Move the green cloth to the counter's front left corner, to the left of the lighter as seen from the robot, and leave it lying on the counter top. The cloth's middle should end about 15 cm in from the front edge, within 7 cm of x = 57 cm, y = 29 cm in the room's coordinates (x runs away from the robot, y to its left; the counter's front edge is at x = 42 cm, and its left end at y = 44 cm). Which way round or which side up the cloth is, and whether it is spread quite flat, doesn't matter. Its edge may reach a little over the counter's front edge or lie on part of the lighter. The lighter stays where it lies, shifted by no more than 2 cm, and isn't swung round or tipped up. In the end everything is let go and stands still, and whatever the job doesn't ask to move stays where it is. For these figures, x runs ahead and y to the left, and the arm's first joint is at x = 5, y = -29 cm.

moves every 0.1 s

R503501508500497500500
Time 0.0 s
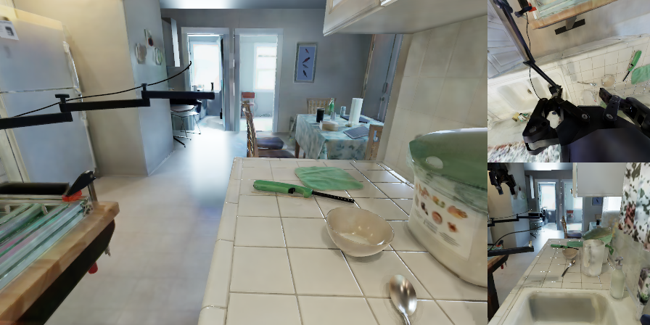C521 R479469281520598496528499596088e350410316

R506503517500495500500
R511506530500490499500
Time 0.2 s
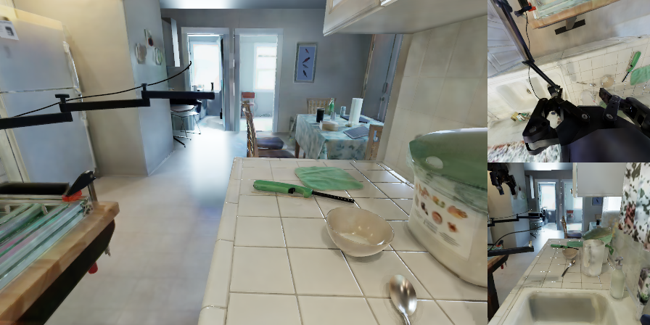C521 R479469282520598496526499596088e350410315

R515508541501487498500
R521513552501483498500
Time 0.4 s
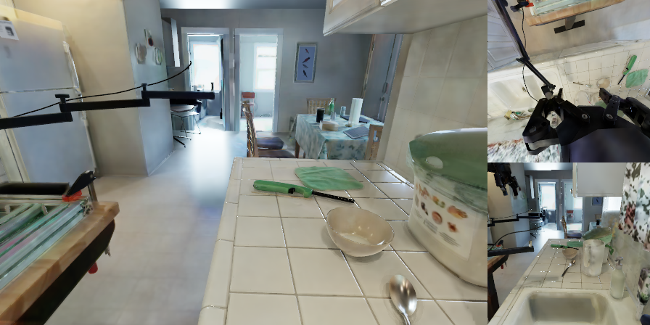C521 R481470288520598497521499598088e350410314

R524517559501480497500
R528523566501477497494
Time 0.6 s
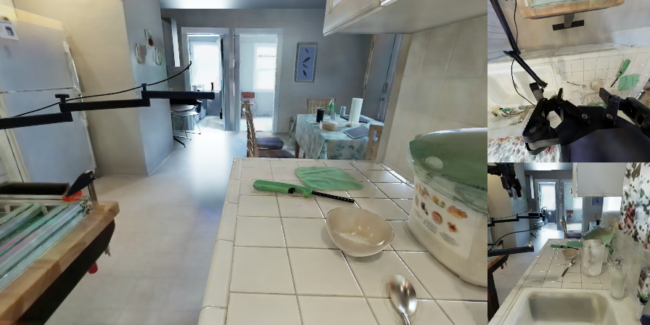C521 R484472296522598499512498599088e350410312

R531527571501474497494
R533531573501473497493
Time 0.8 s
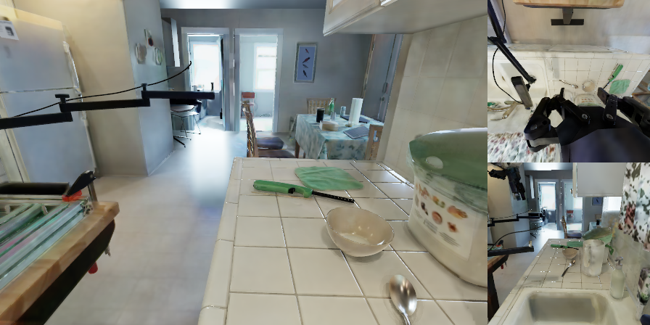C521 R488476307523597502500498600082e352409310

R534534573501473498500
R535537571501473498500
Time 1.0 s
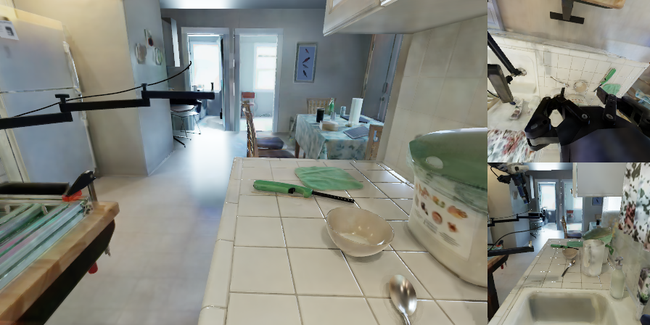C521 R493482322524597506483498599079e358405307

R536539570501473498500
R537542568501473498500
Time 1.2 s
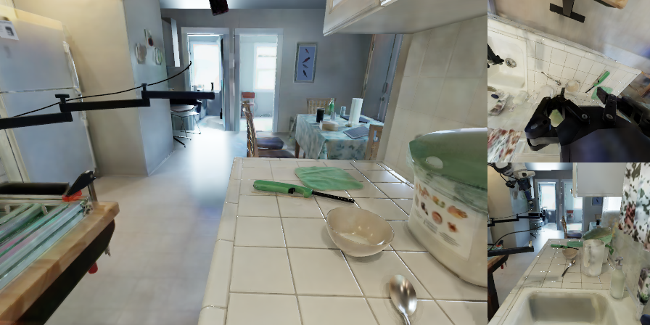C521 R498488332524596510470498595079e366403306

R537543568501473498500
R539544567501472498493
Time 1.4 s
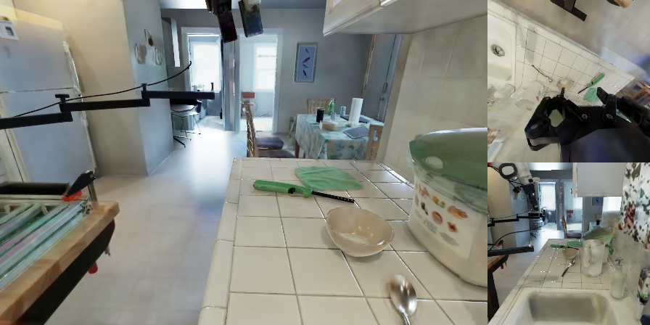C521 R501495343524596514457498590078e374400306

R541543568501472498493
R543544567501473498493
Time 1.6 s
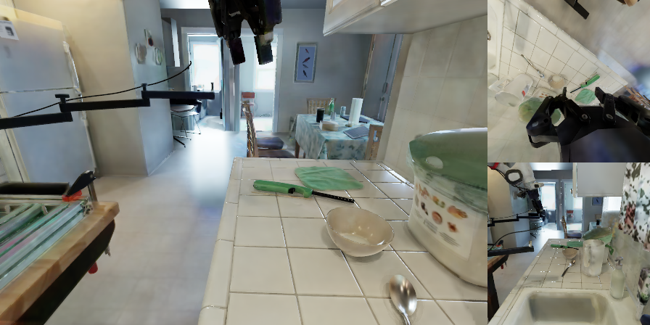C521 R506502353523596517445498583072e384399308

R544546567501473498500
R545548567501473498500
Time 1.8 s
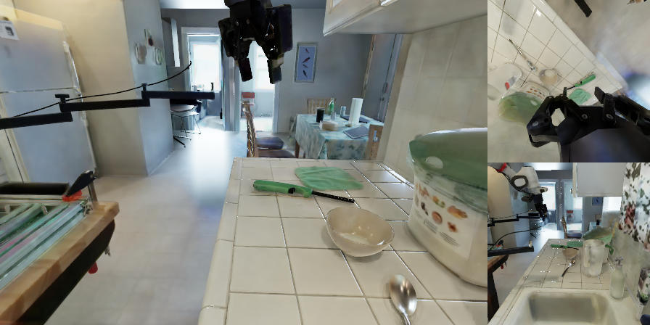C521 R510509362521596521434498575070e395398312

R546549566501473498500
R547550566501473497495
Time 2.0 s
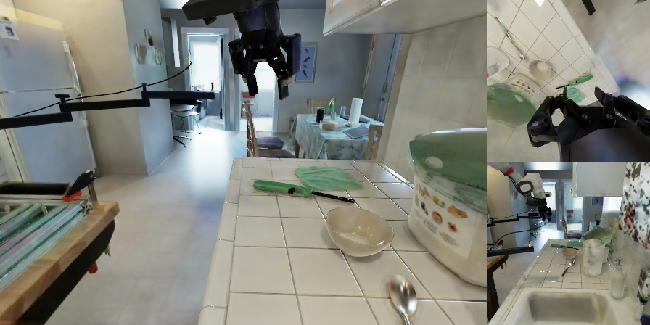C521 R515516372519595524424499565069e406400317

R548551566501473497495
R548553566501472497495
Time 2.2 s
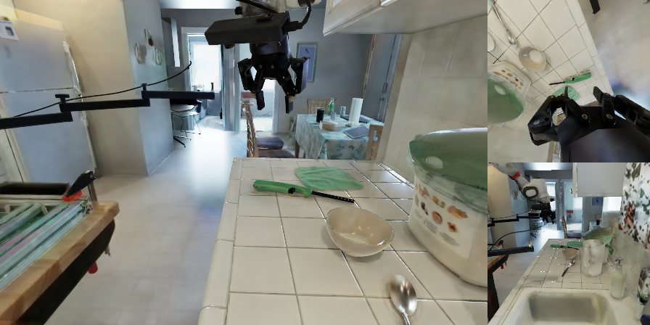C521 R519524381516595526416500554065e416403323

R548554567501472497500
R548555567502473497500
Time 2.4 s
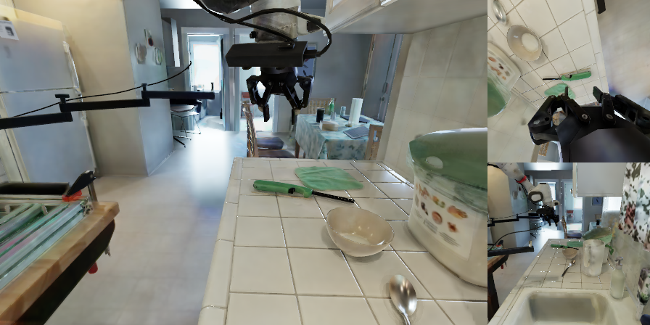C521 R524532390513595528409500542064e426408329

R549555567502473497500
R549556566503473496495
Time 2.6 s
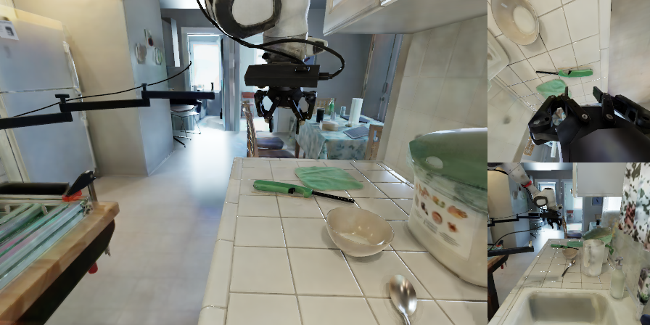C521 R529540400510595529404501529063e435415334

R550557564503473496495
R550557562503474497495
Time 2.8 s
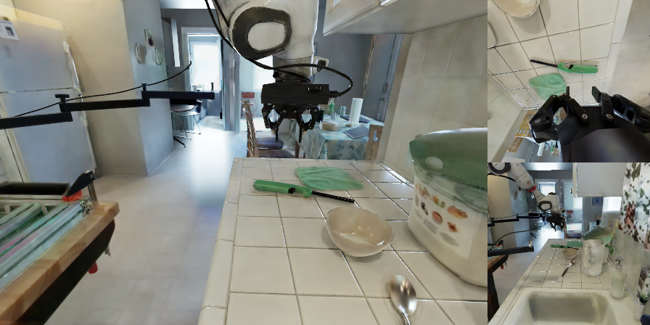C521 R533548409508595532401503516058e444423338

R549556560502474497500
R545552554502479499500
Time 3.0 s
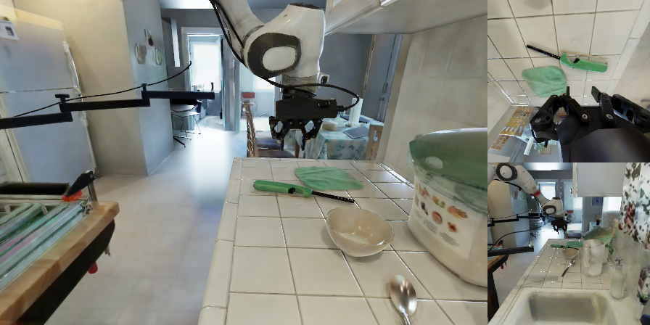C521 R538556418506594533400505504057e451433342

R542547549502484499500
R537539542501490500500
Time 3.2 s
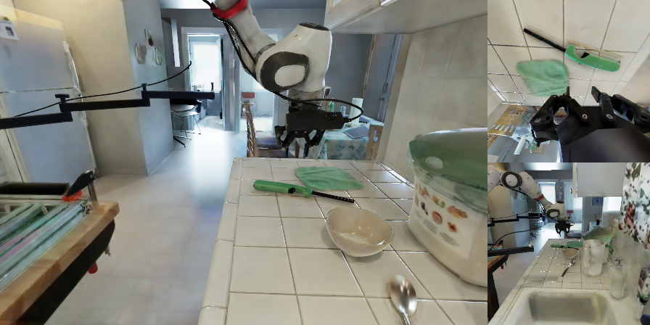C521 R543564424503594534400505497057e456443345

R532532537501493500500
R526523530501495500500
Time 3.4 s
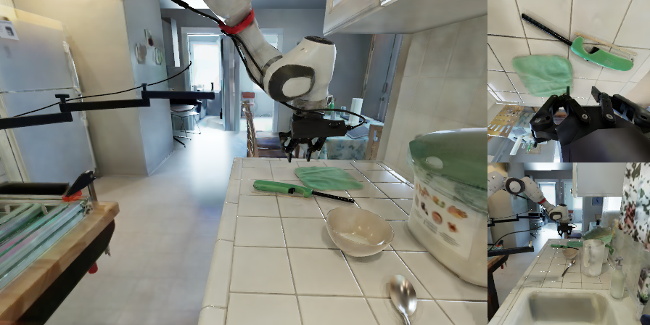C521 R546569429502594534400505494057e459452347

R521517524500497500500
R516509515
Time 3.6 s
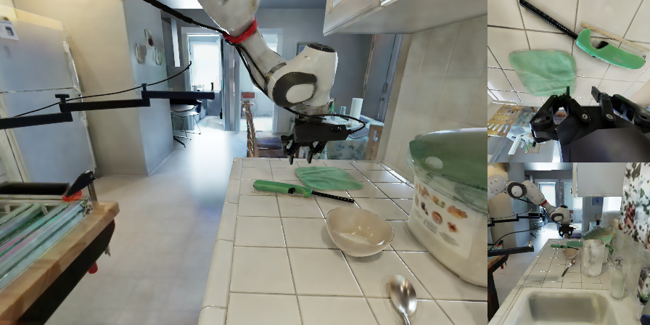C521 R548571432502594535400505493057e460456349

R512504508
R508500504
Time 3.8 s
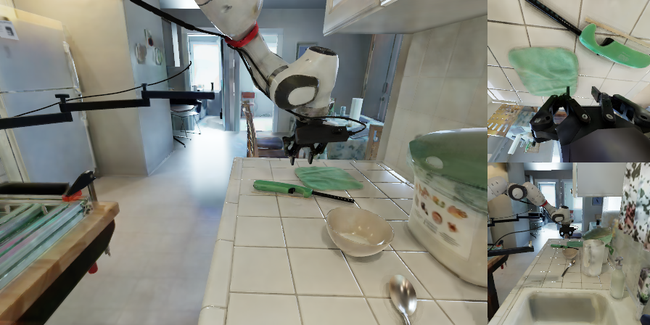C521 R549572433502593535400505493057e460460350

R506499501
R504498501
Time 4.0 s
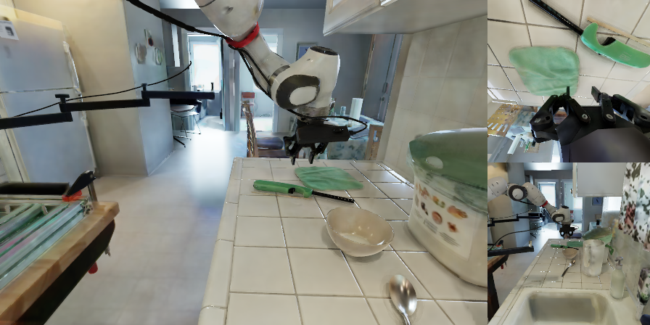C521 R550572434502594535400505492057e460460350

R503499500
R502501500
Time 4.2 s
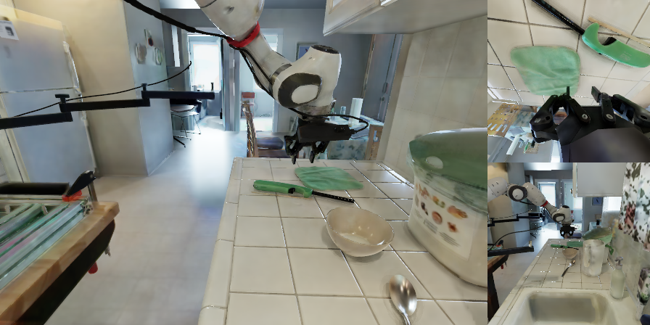C521 R550572434502594535400505492057e461461350

hold
hold
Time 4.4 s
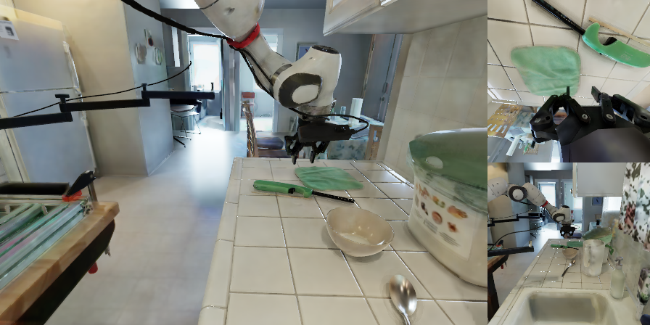C521 R551572434502594534400505492057e460461350

hold
hold
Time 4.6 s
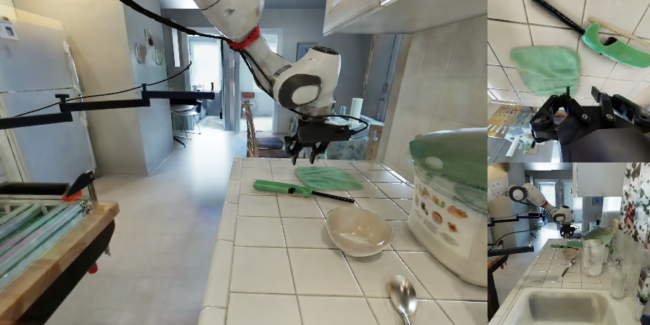C521 R551572434502594534400505492057e460462350

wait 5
R501504502
R502510505
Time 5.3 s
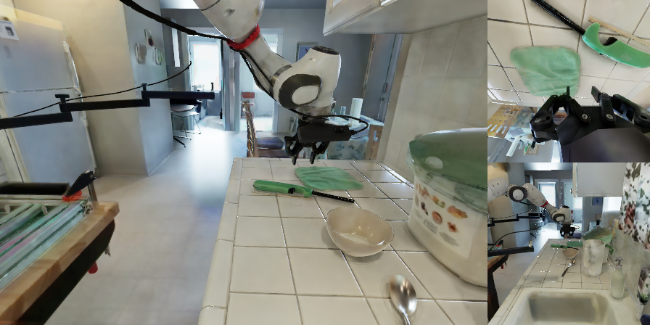C521 R551572434502594534400505492057e460462350

R504519508
R506526511
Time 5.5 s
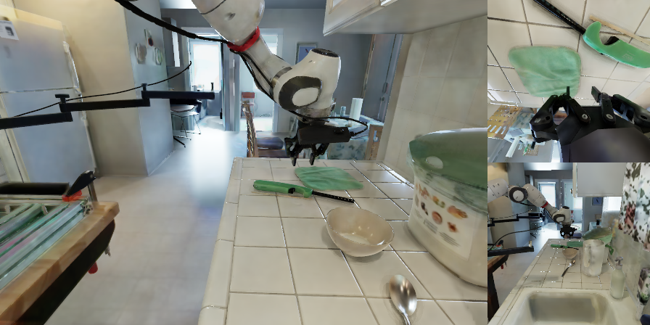C521 R551574435501594534400504492057e461464351

R507530512
R507531512
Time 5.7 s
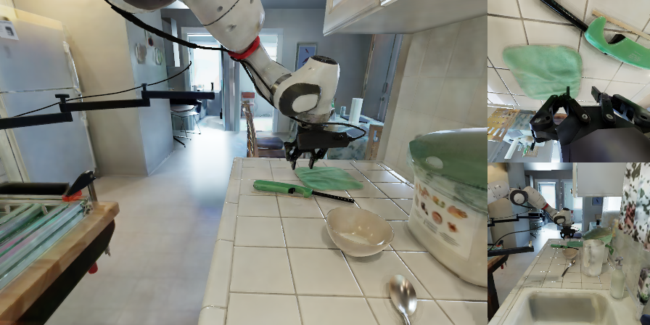C521 R551579436501594534400504492057e461469352

R507527509
R507523507
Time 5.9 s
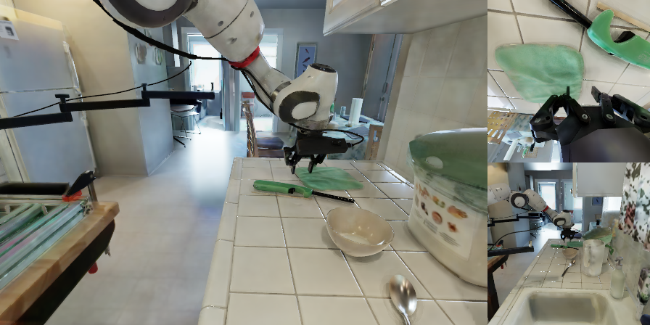C521 R551583437501594534400504492057e461473353

R507516505501501499460
R506511504501501499460
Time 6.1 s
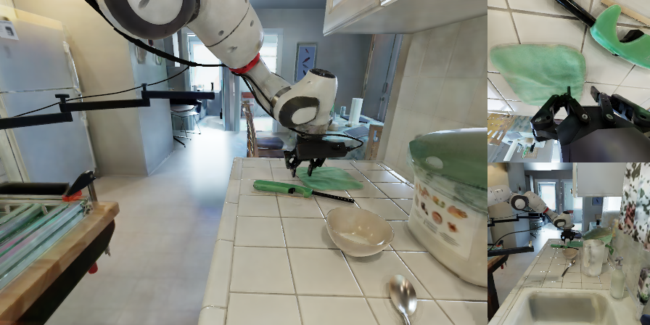C521 R552585437501594534400504492049e461476353

R505506503501501499460
R504503503501500499460
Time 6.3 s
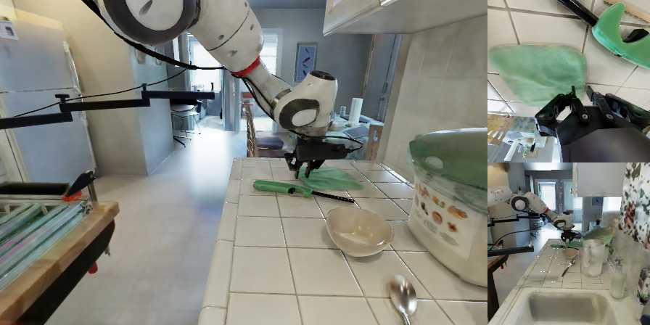C521 R552586438502594534400504493034e461478353

R503501502500500499466
R502502502500500500476
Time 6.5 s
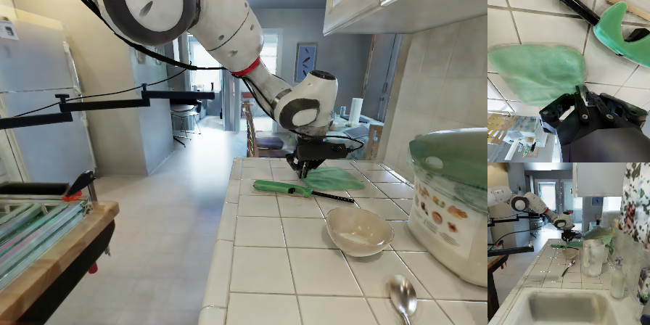C521 R552586438502594534400505493012e461478353

R501502502500500500485
R501503501500500500491
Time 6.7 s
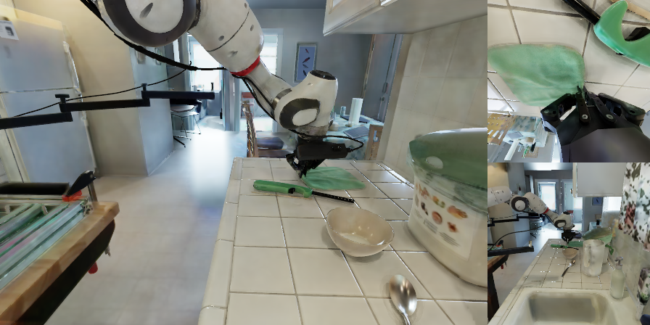C521 R552586438502594534400505493009e461478353

R501503501500500500491
R500503500500500500491
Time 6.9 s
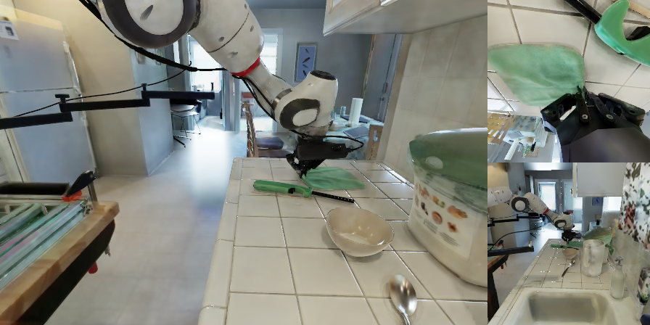C521 R553586438502594534400505493009e461479353

R500502500
R500502499
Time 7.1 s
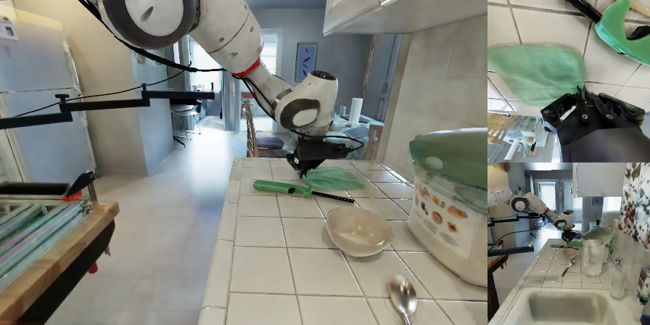C521 R553586438502594534400505493009e461479353

R499502499
R499502499
R499502499
R499502499
R499502499
R499502499
R499502499
R499502499
R499502499
R496496501
R492490503
R481484507
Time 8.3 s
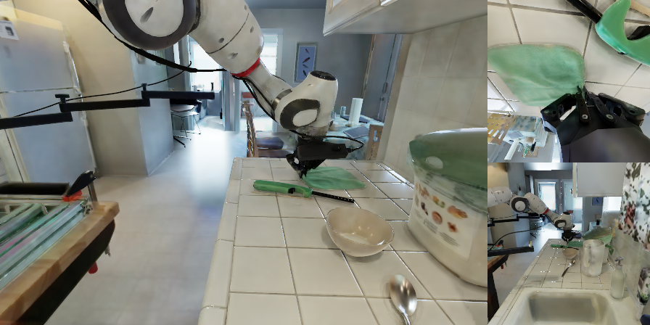C521 R553586439502594534400505493009e461479354

R469478511
R453475516
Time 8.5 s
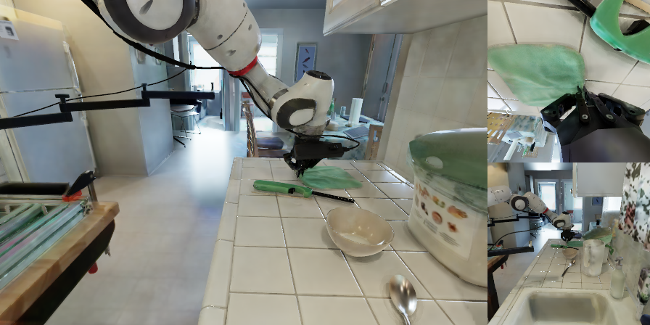C521 R551586440502594534400505493009e461477354

R440472518
R432472517
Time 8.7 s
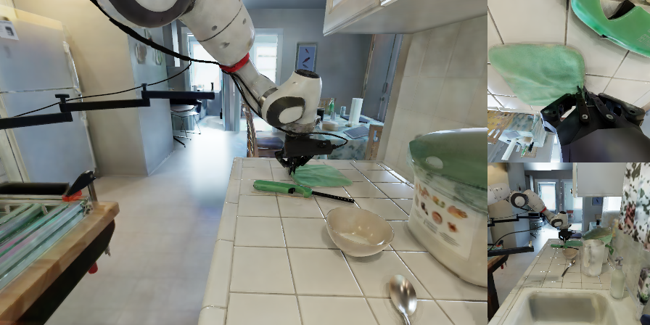C521 R542585444502594534400505492009e458470356

R427473514
R425478511
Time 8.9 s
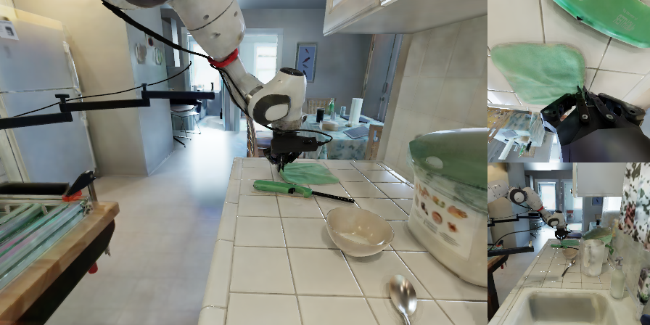C521 R532584448502594534400505492009e456464358

R424481508
R429486505
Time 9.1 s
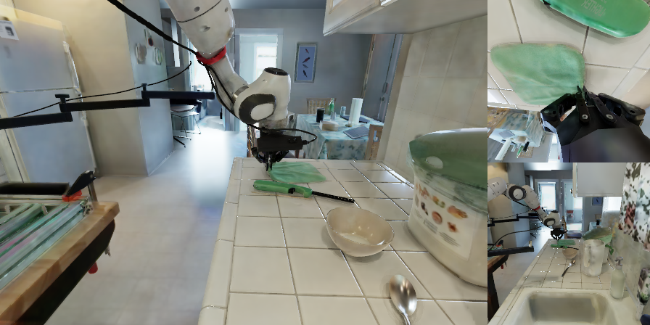C521 R524584450501594534400505492009e454460359

R434488504
R445490501
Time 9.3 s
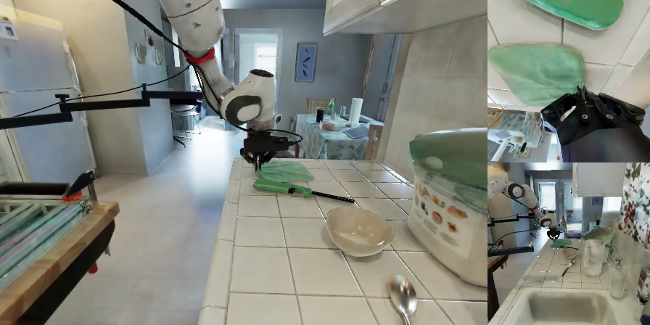C521 R515586451501594533400504491009e451456361

R455491500
R465492497
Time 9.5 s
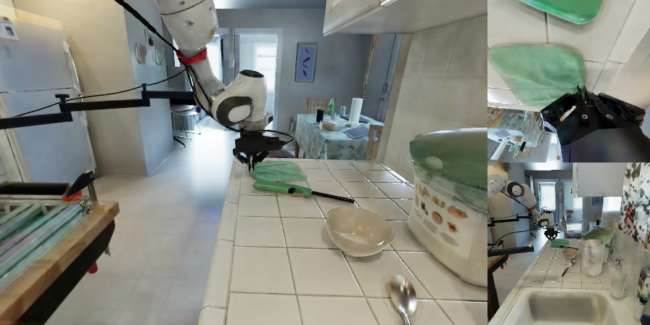C521 R508586453502594533400505492009e449453362

R472494495
R479494495
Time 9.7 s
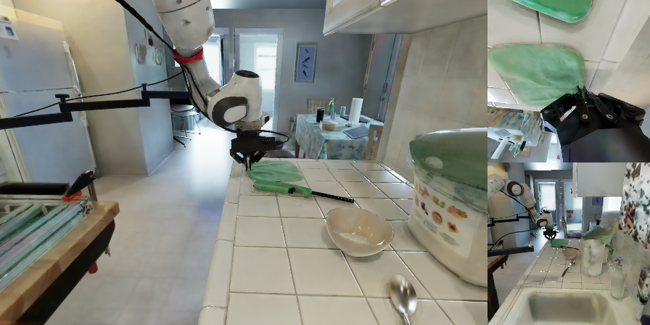C521 R506586453503594534401506492009e449452362

R483494495
R485494495
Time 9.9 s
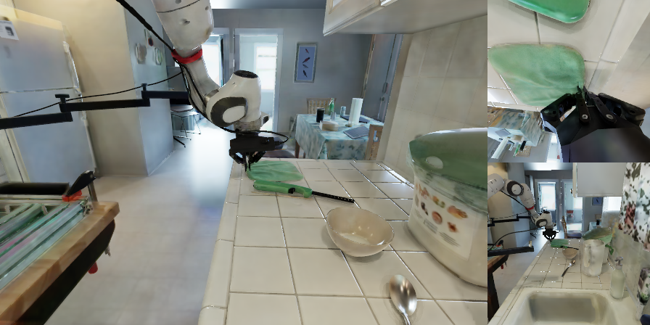C521 R505586452503594534401506492009e448452362

R486494495
R486494495
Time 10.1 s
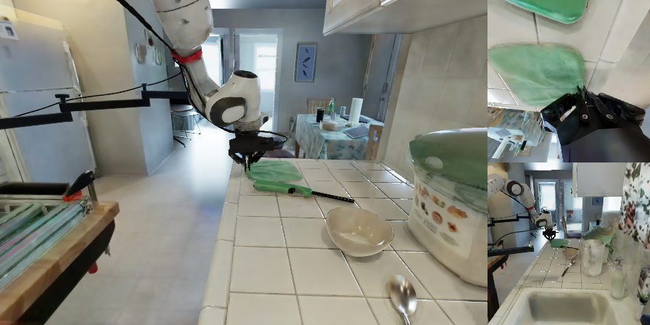C521 R505586452503594534400506492009e448452362

R487494496
R491494496
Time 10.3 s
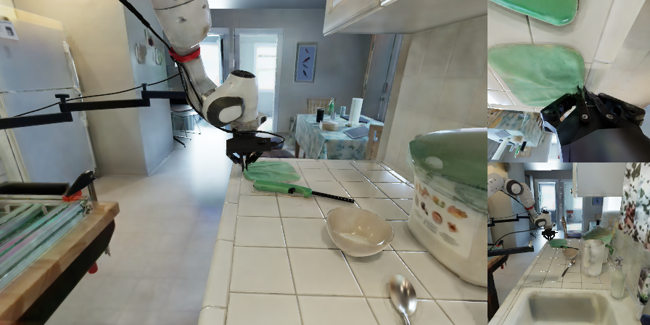C521 R502586452502594534400505493009e448451362

R497494498
R502494499
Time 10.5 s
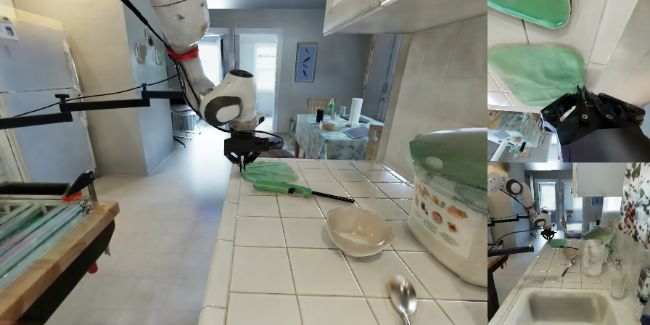C521 R500586451501594534400504493009e447449361

R505495501
R505496502
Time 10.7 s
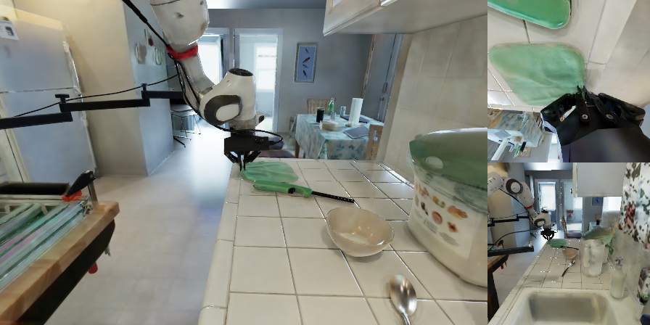C521 R501585451502594534400504493009e447449361

R505498502
R504500501
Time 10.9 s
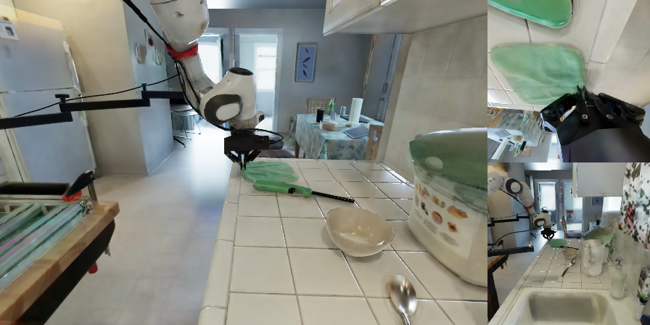C521 R501584451502594534400505493009e447448361

R503501501
R502501501
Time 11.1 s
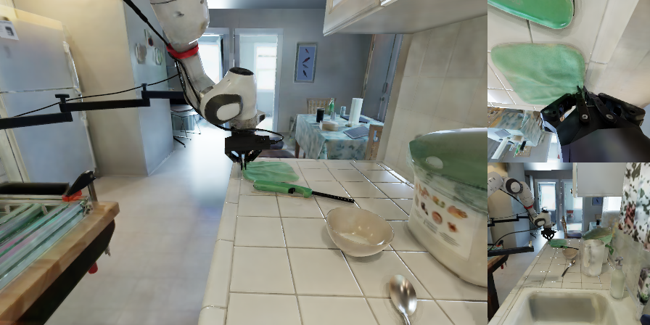C521 R501584451502594534400505493009e447448361

R501501502
R501501502
R501501503
R501501503
R501501503
R501501502
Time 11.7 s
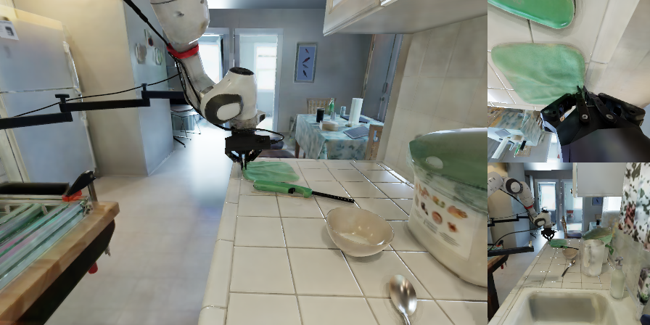C521 R501584451502594534400505493009e447448361

R501502502
R500502501
R500502501
R500502501
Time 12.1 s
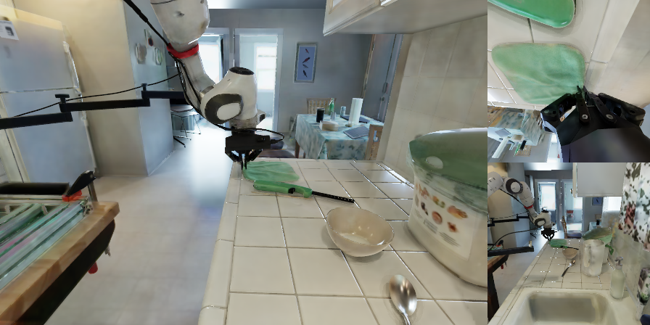C521 R502584451502594534400505493009e447448361

R500501501500500500536
R500499500500500500536
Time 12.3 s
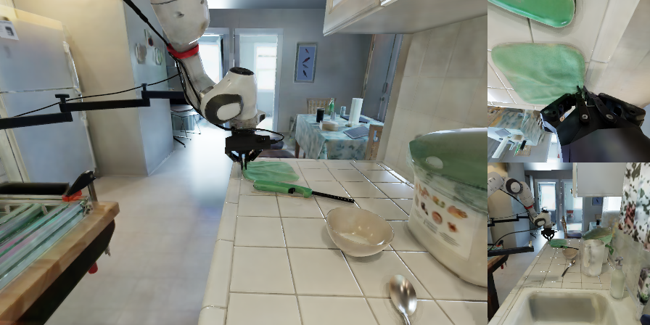C521 R502584451502594534400505493015e447449361

R500496500500500500539
R500494500500500500530
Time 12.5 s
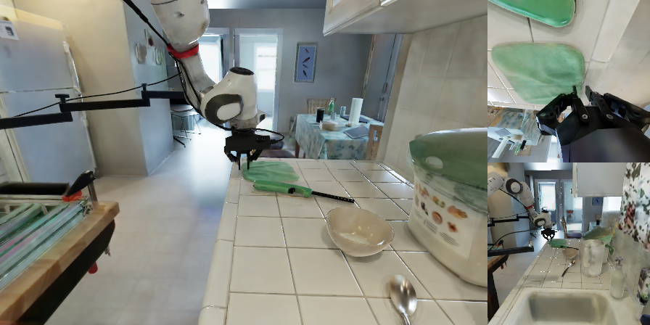C521 R502584451502594534400505493028e447449361

R500486499500500500535
R499479497500500500526
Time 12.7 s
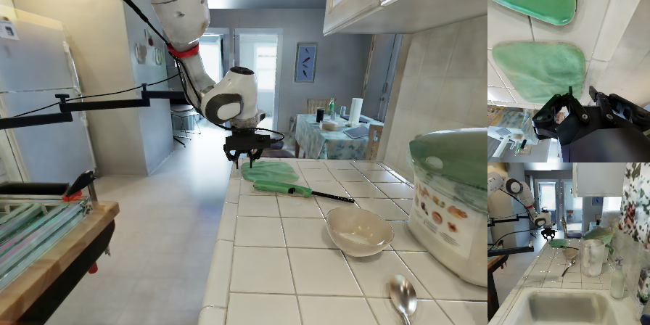C521 R502583452502594535400505493051e447448361

R498466493500500500540
R496456489499500500532
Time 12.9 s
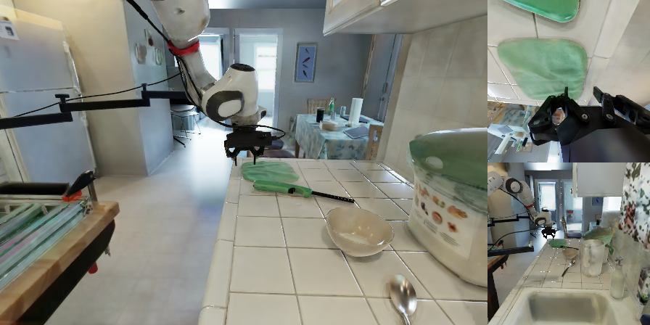C521 R503580453503593536400506493069e447447360

R492446481498500501523
R488441473497500502514
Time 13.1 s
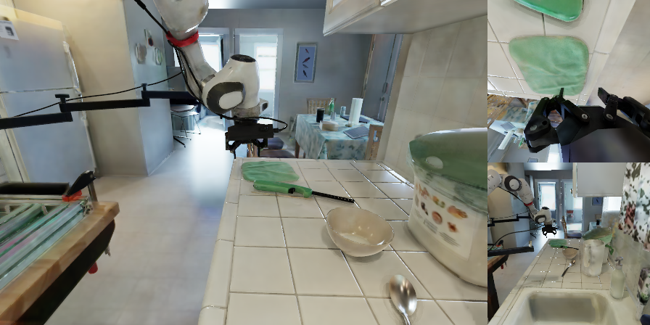C521 R504573453504593537401507493085e446443358

R484444468497500503505
R483450466497500503500
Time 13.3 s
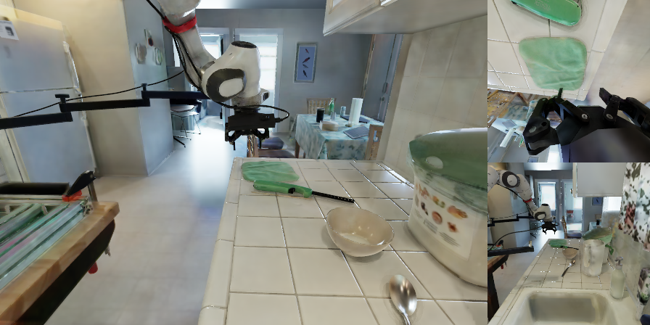C521 R505565451504593537401507493088e444437355

R482461467497500502500
R482470470496500502500
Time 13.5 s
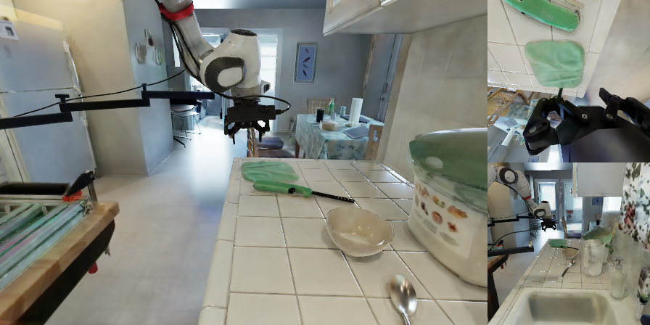C521 R504561449504593537400507493088e443433353

R483481476496500502500
R484488481497500502500
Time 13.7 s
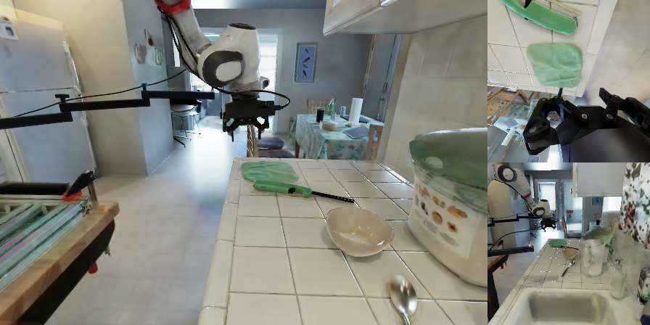C521 R503558446504593537400507493088e442430351

R487493485497500502500
R488495486497500502500
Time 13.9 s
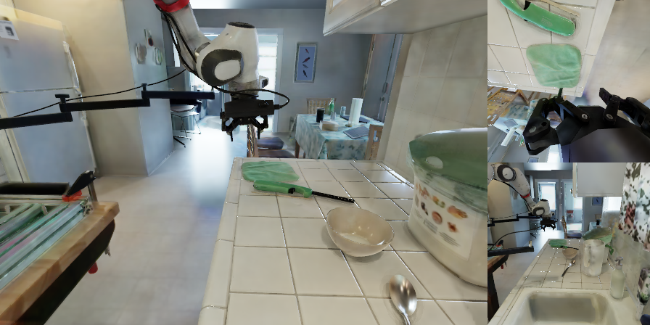C521 R503557446504593536400507493088e441429351

R490495487498500502500
R491494488
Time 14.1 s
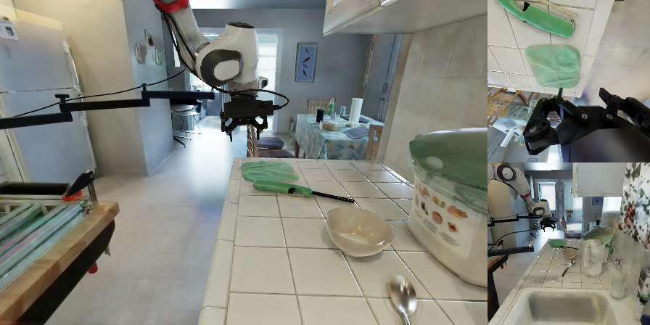C521 R502558445503593536400506493088e441429350

R492494489
R494494492
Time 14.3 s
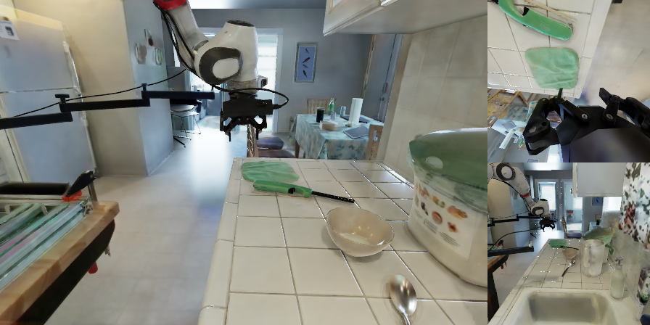C521 R501557443503594535400505493088e440427350

R496496496
R498498499
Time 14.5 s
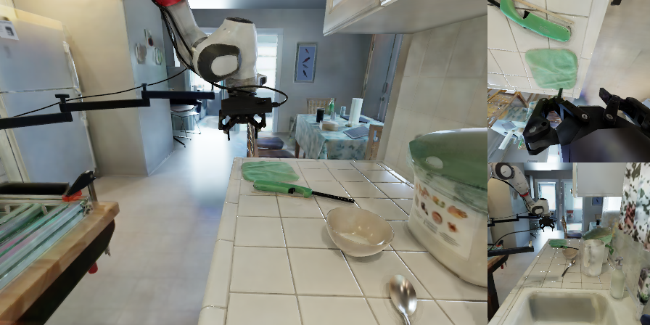C521 R500556442502594535400505493088e439426349

hold
R501502502
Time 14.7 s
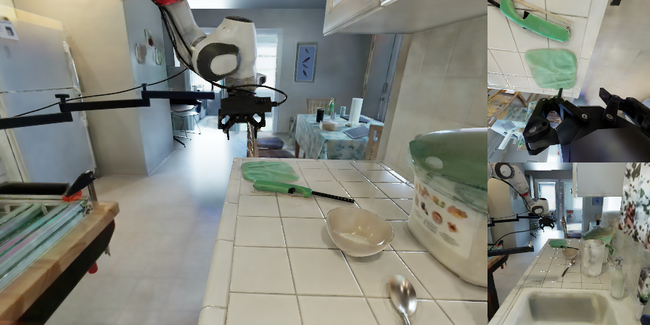C521 R500556442502594534400505493088e439426349

R502502502
R502502502
R502502502
R502502502
R502502502
R502502502
R501502502
R501502503
R501502503
R502502502
R502501502
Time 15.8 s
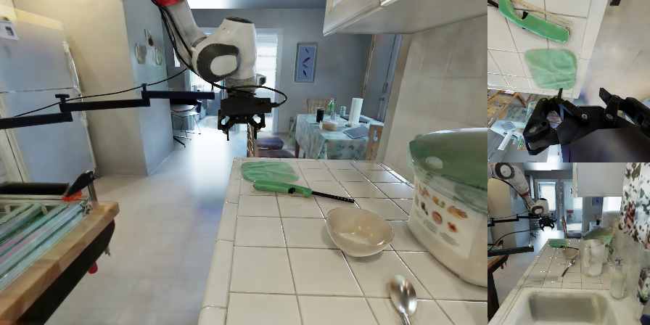C521 R500556442502594534400505493088e439426349

R503500502
R502500502
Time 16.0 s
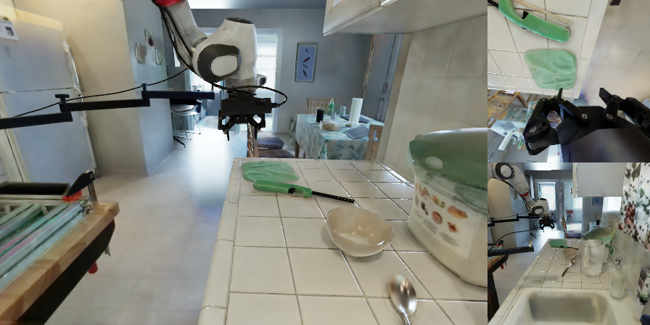C521 R500556442502594534400505493088e440426349

R502500502
hold
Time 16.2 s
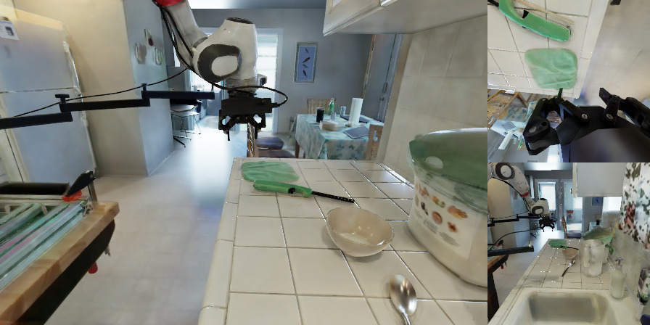C521 R500556442502594535400505493088e440426349

hold
hold
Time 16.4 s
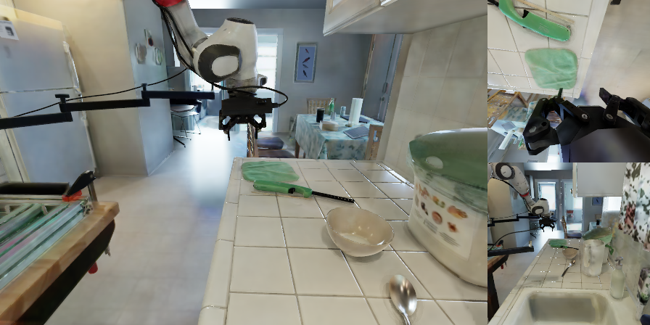C521 R500556443502594535400505493088e440427349

done
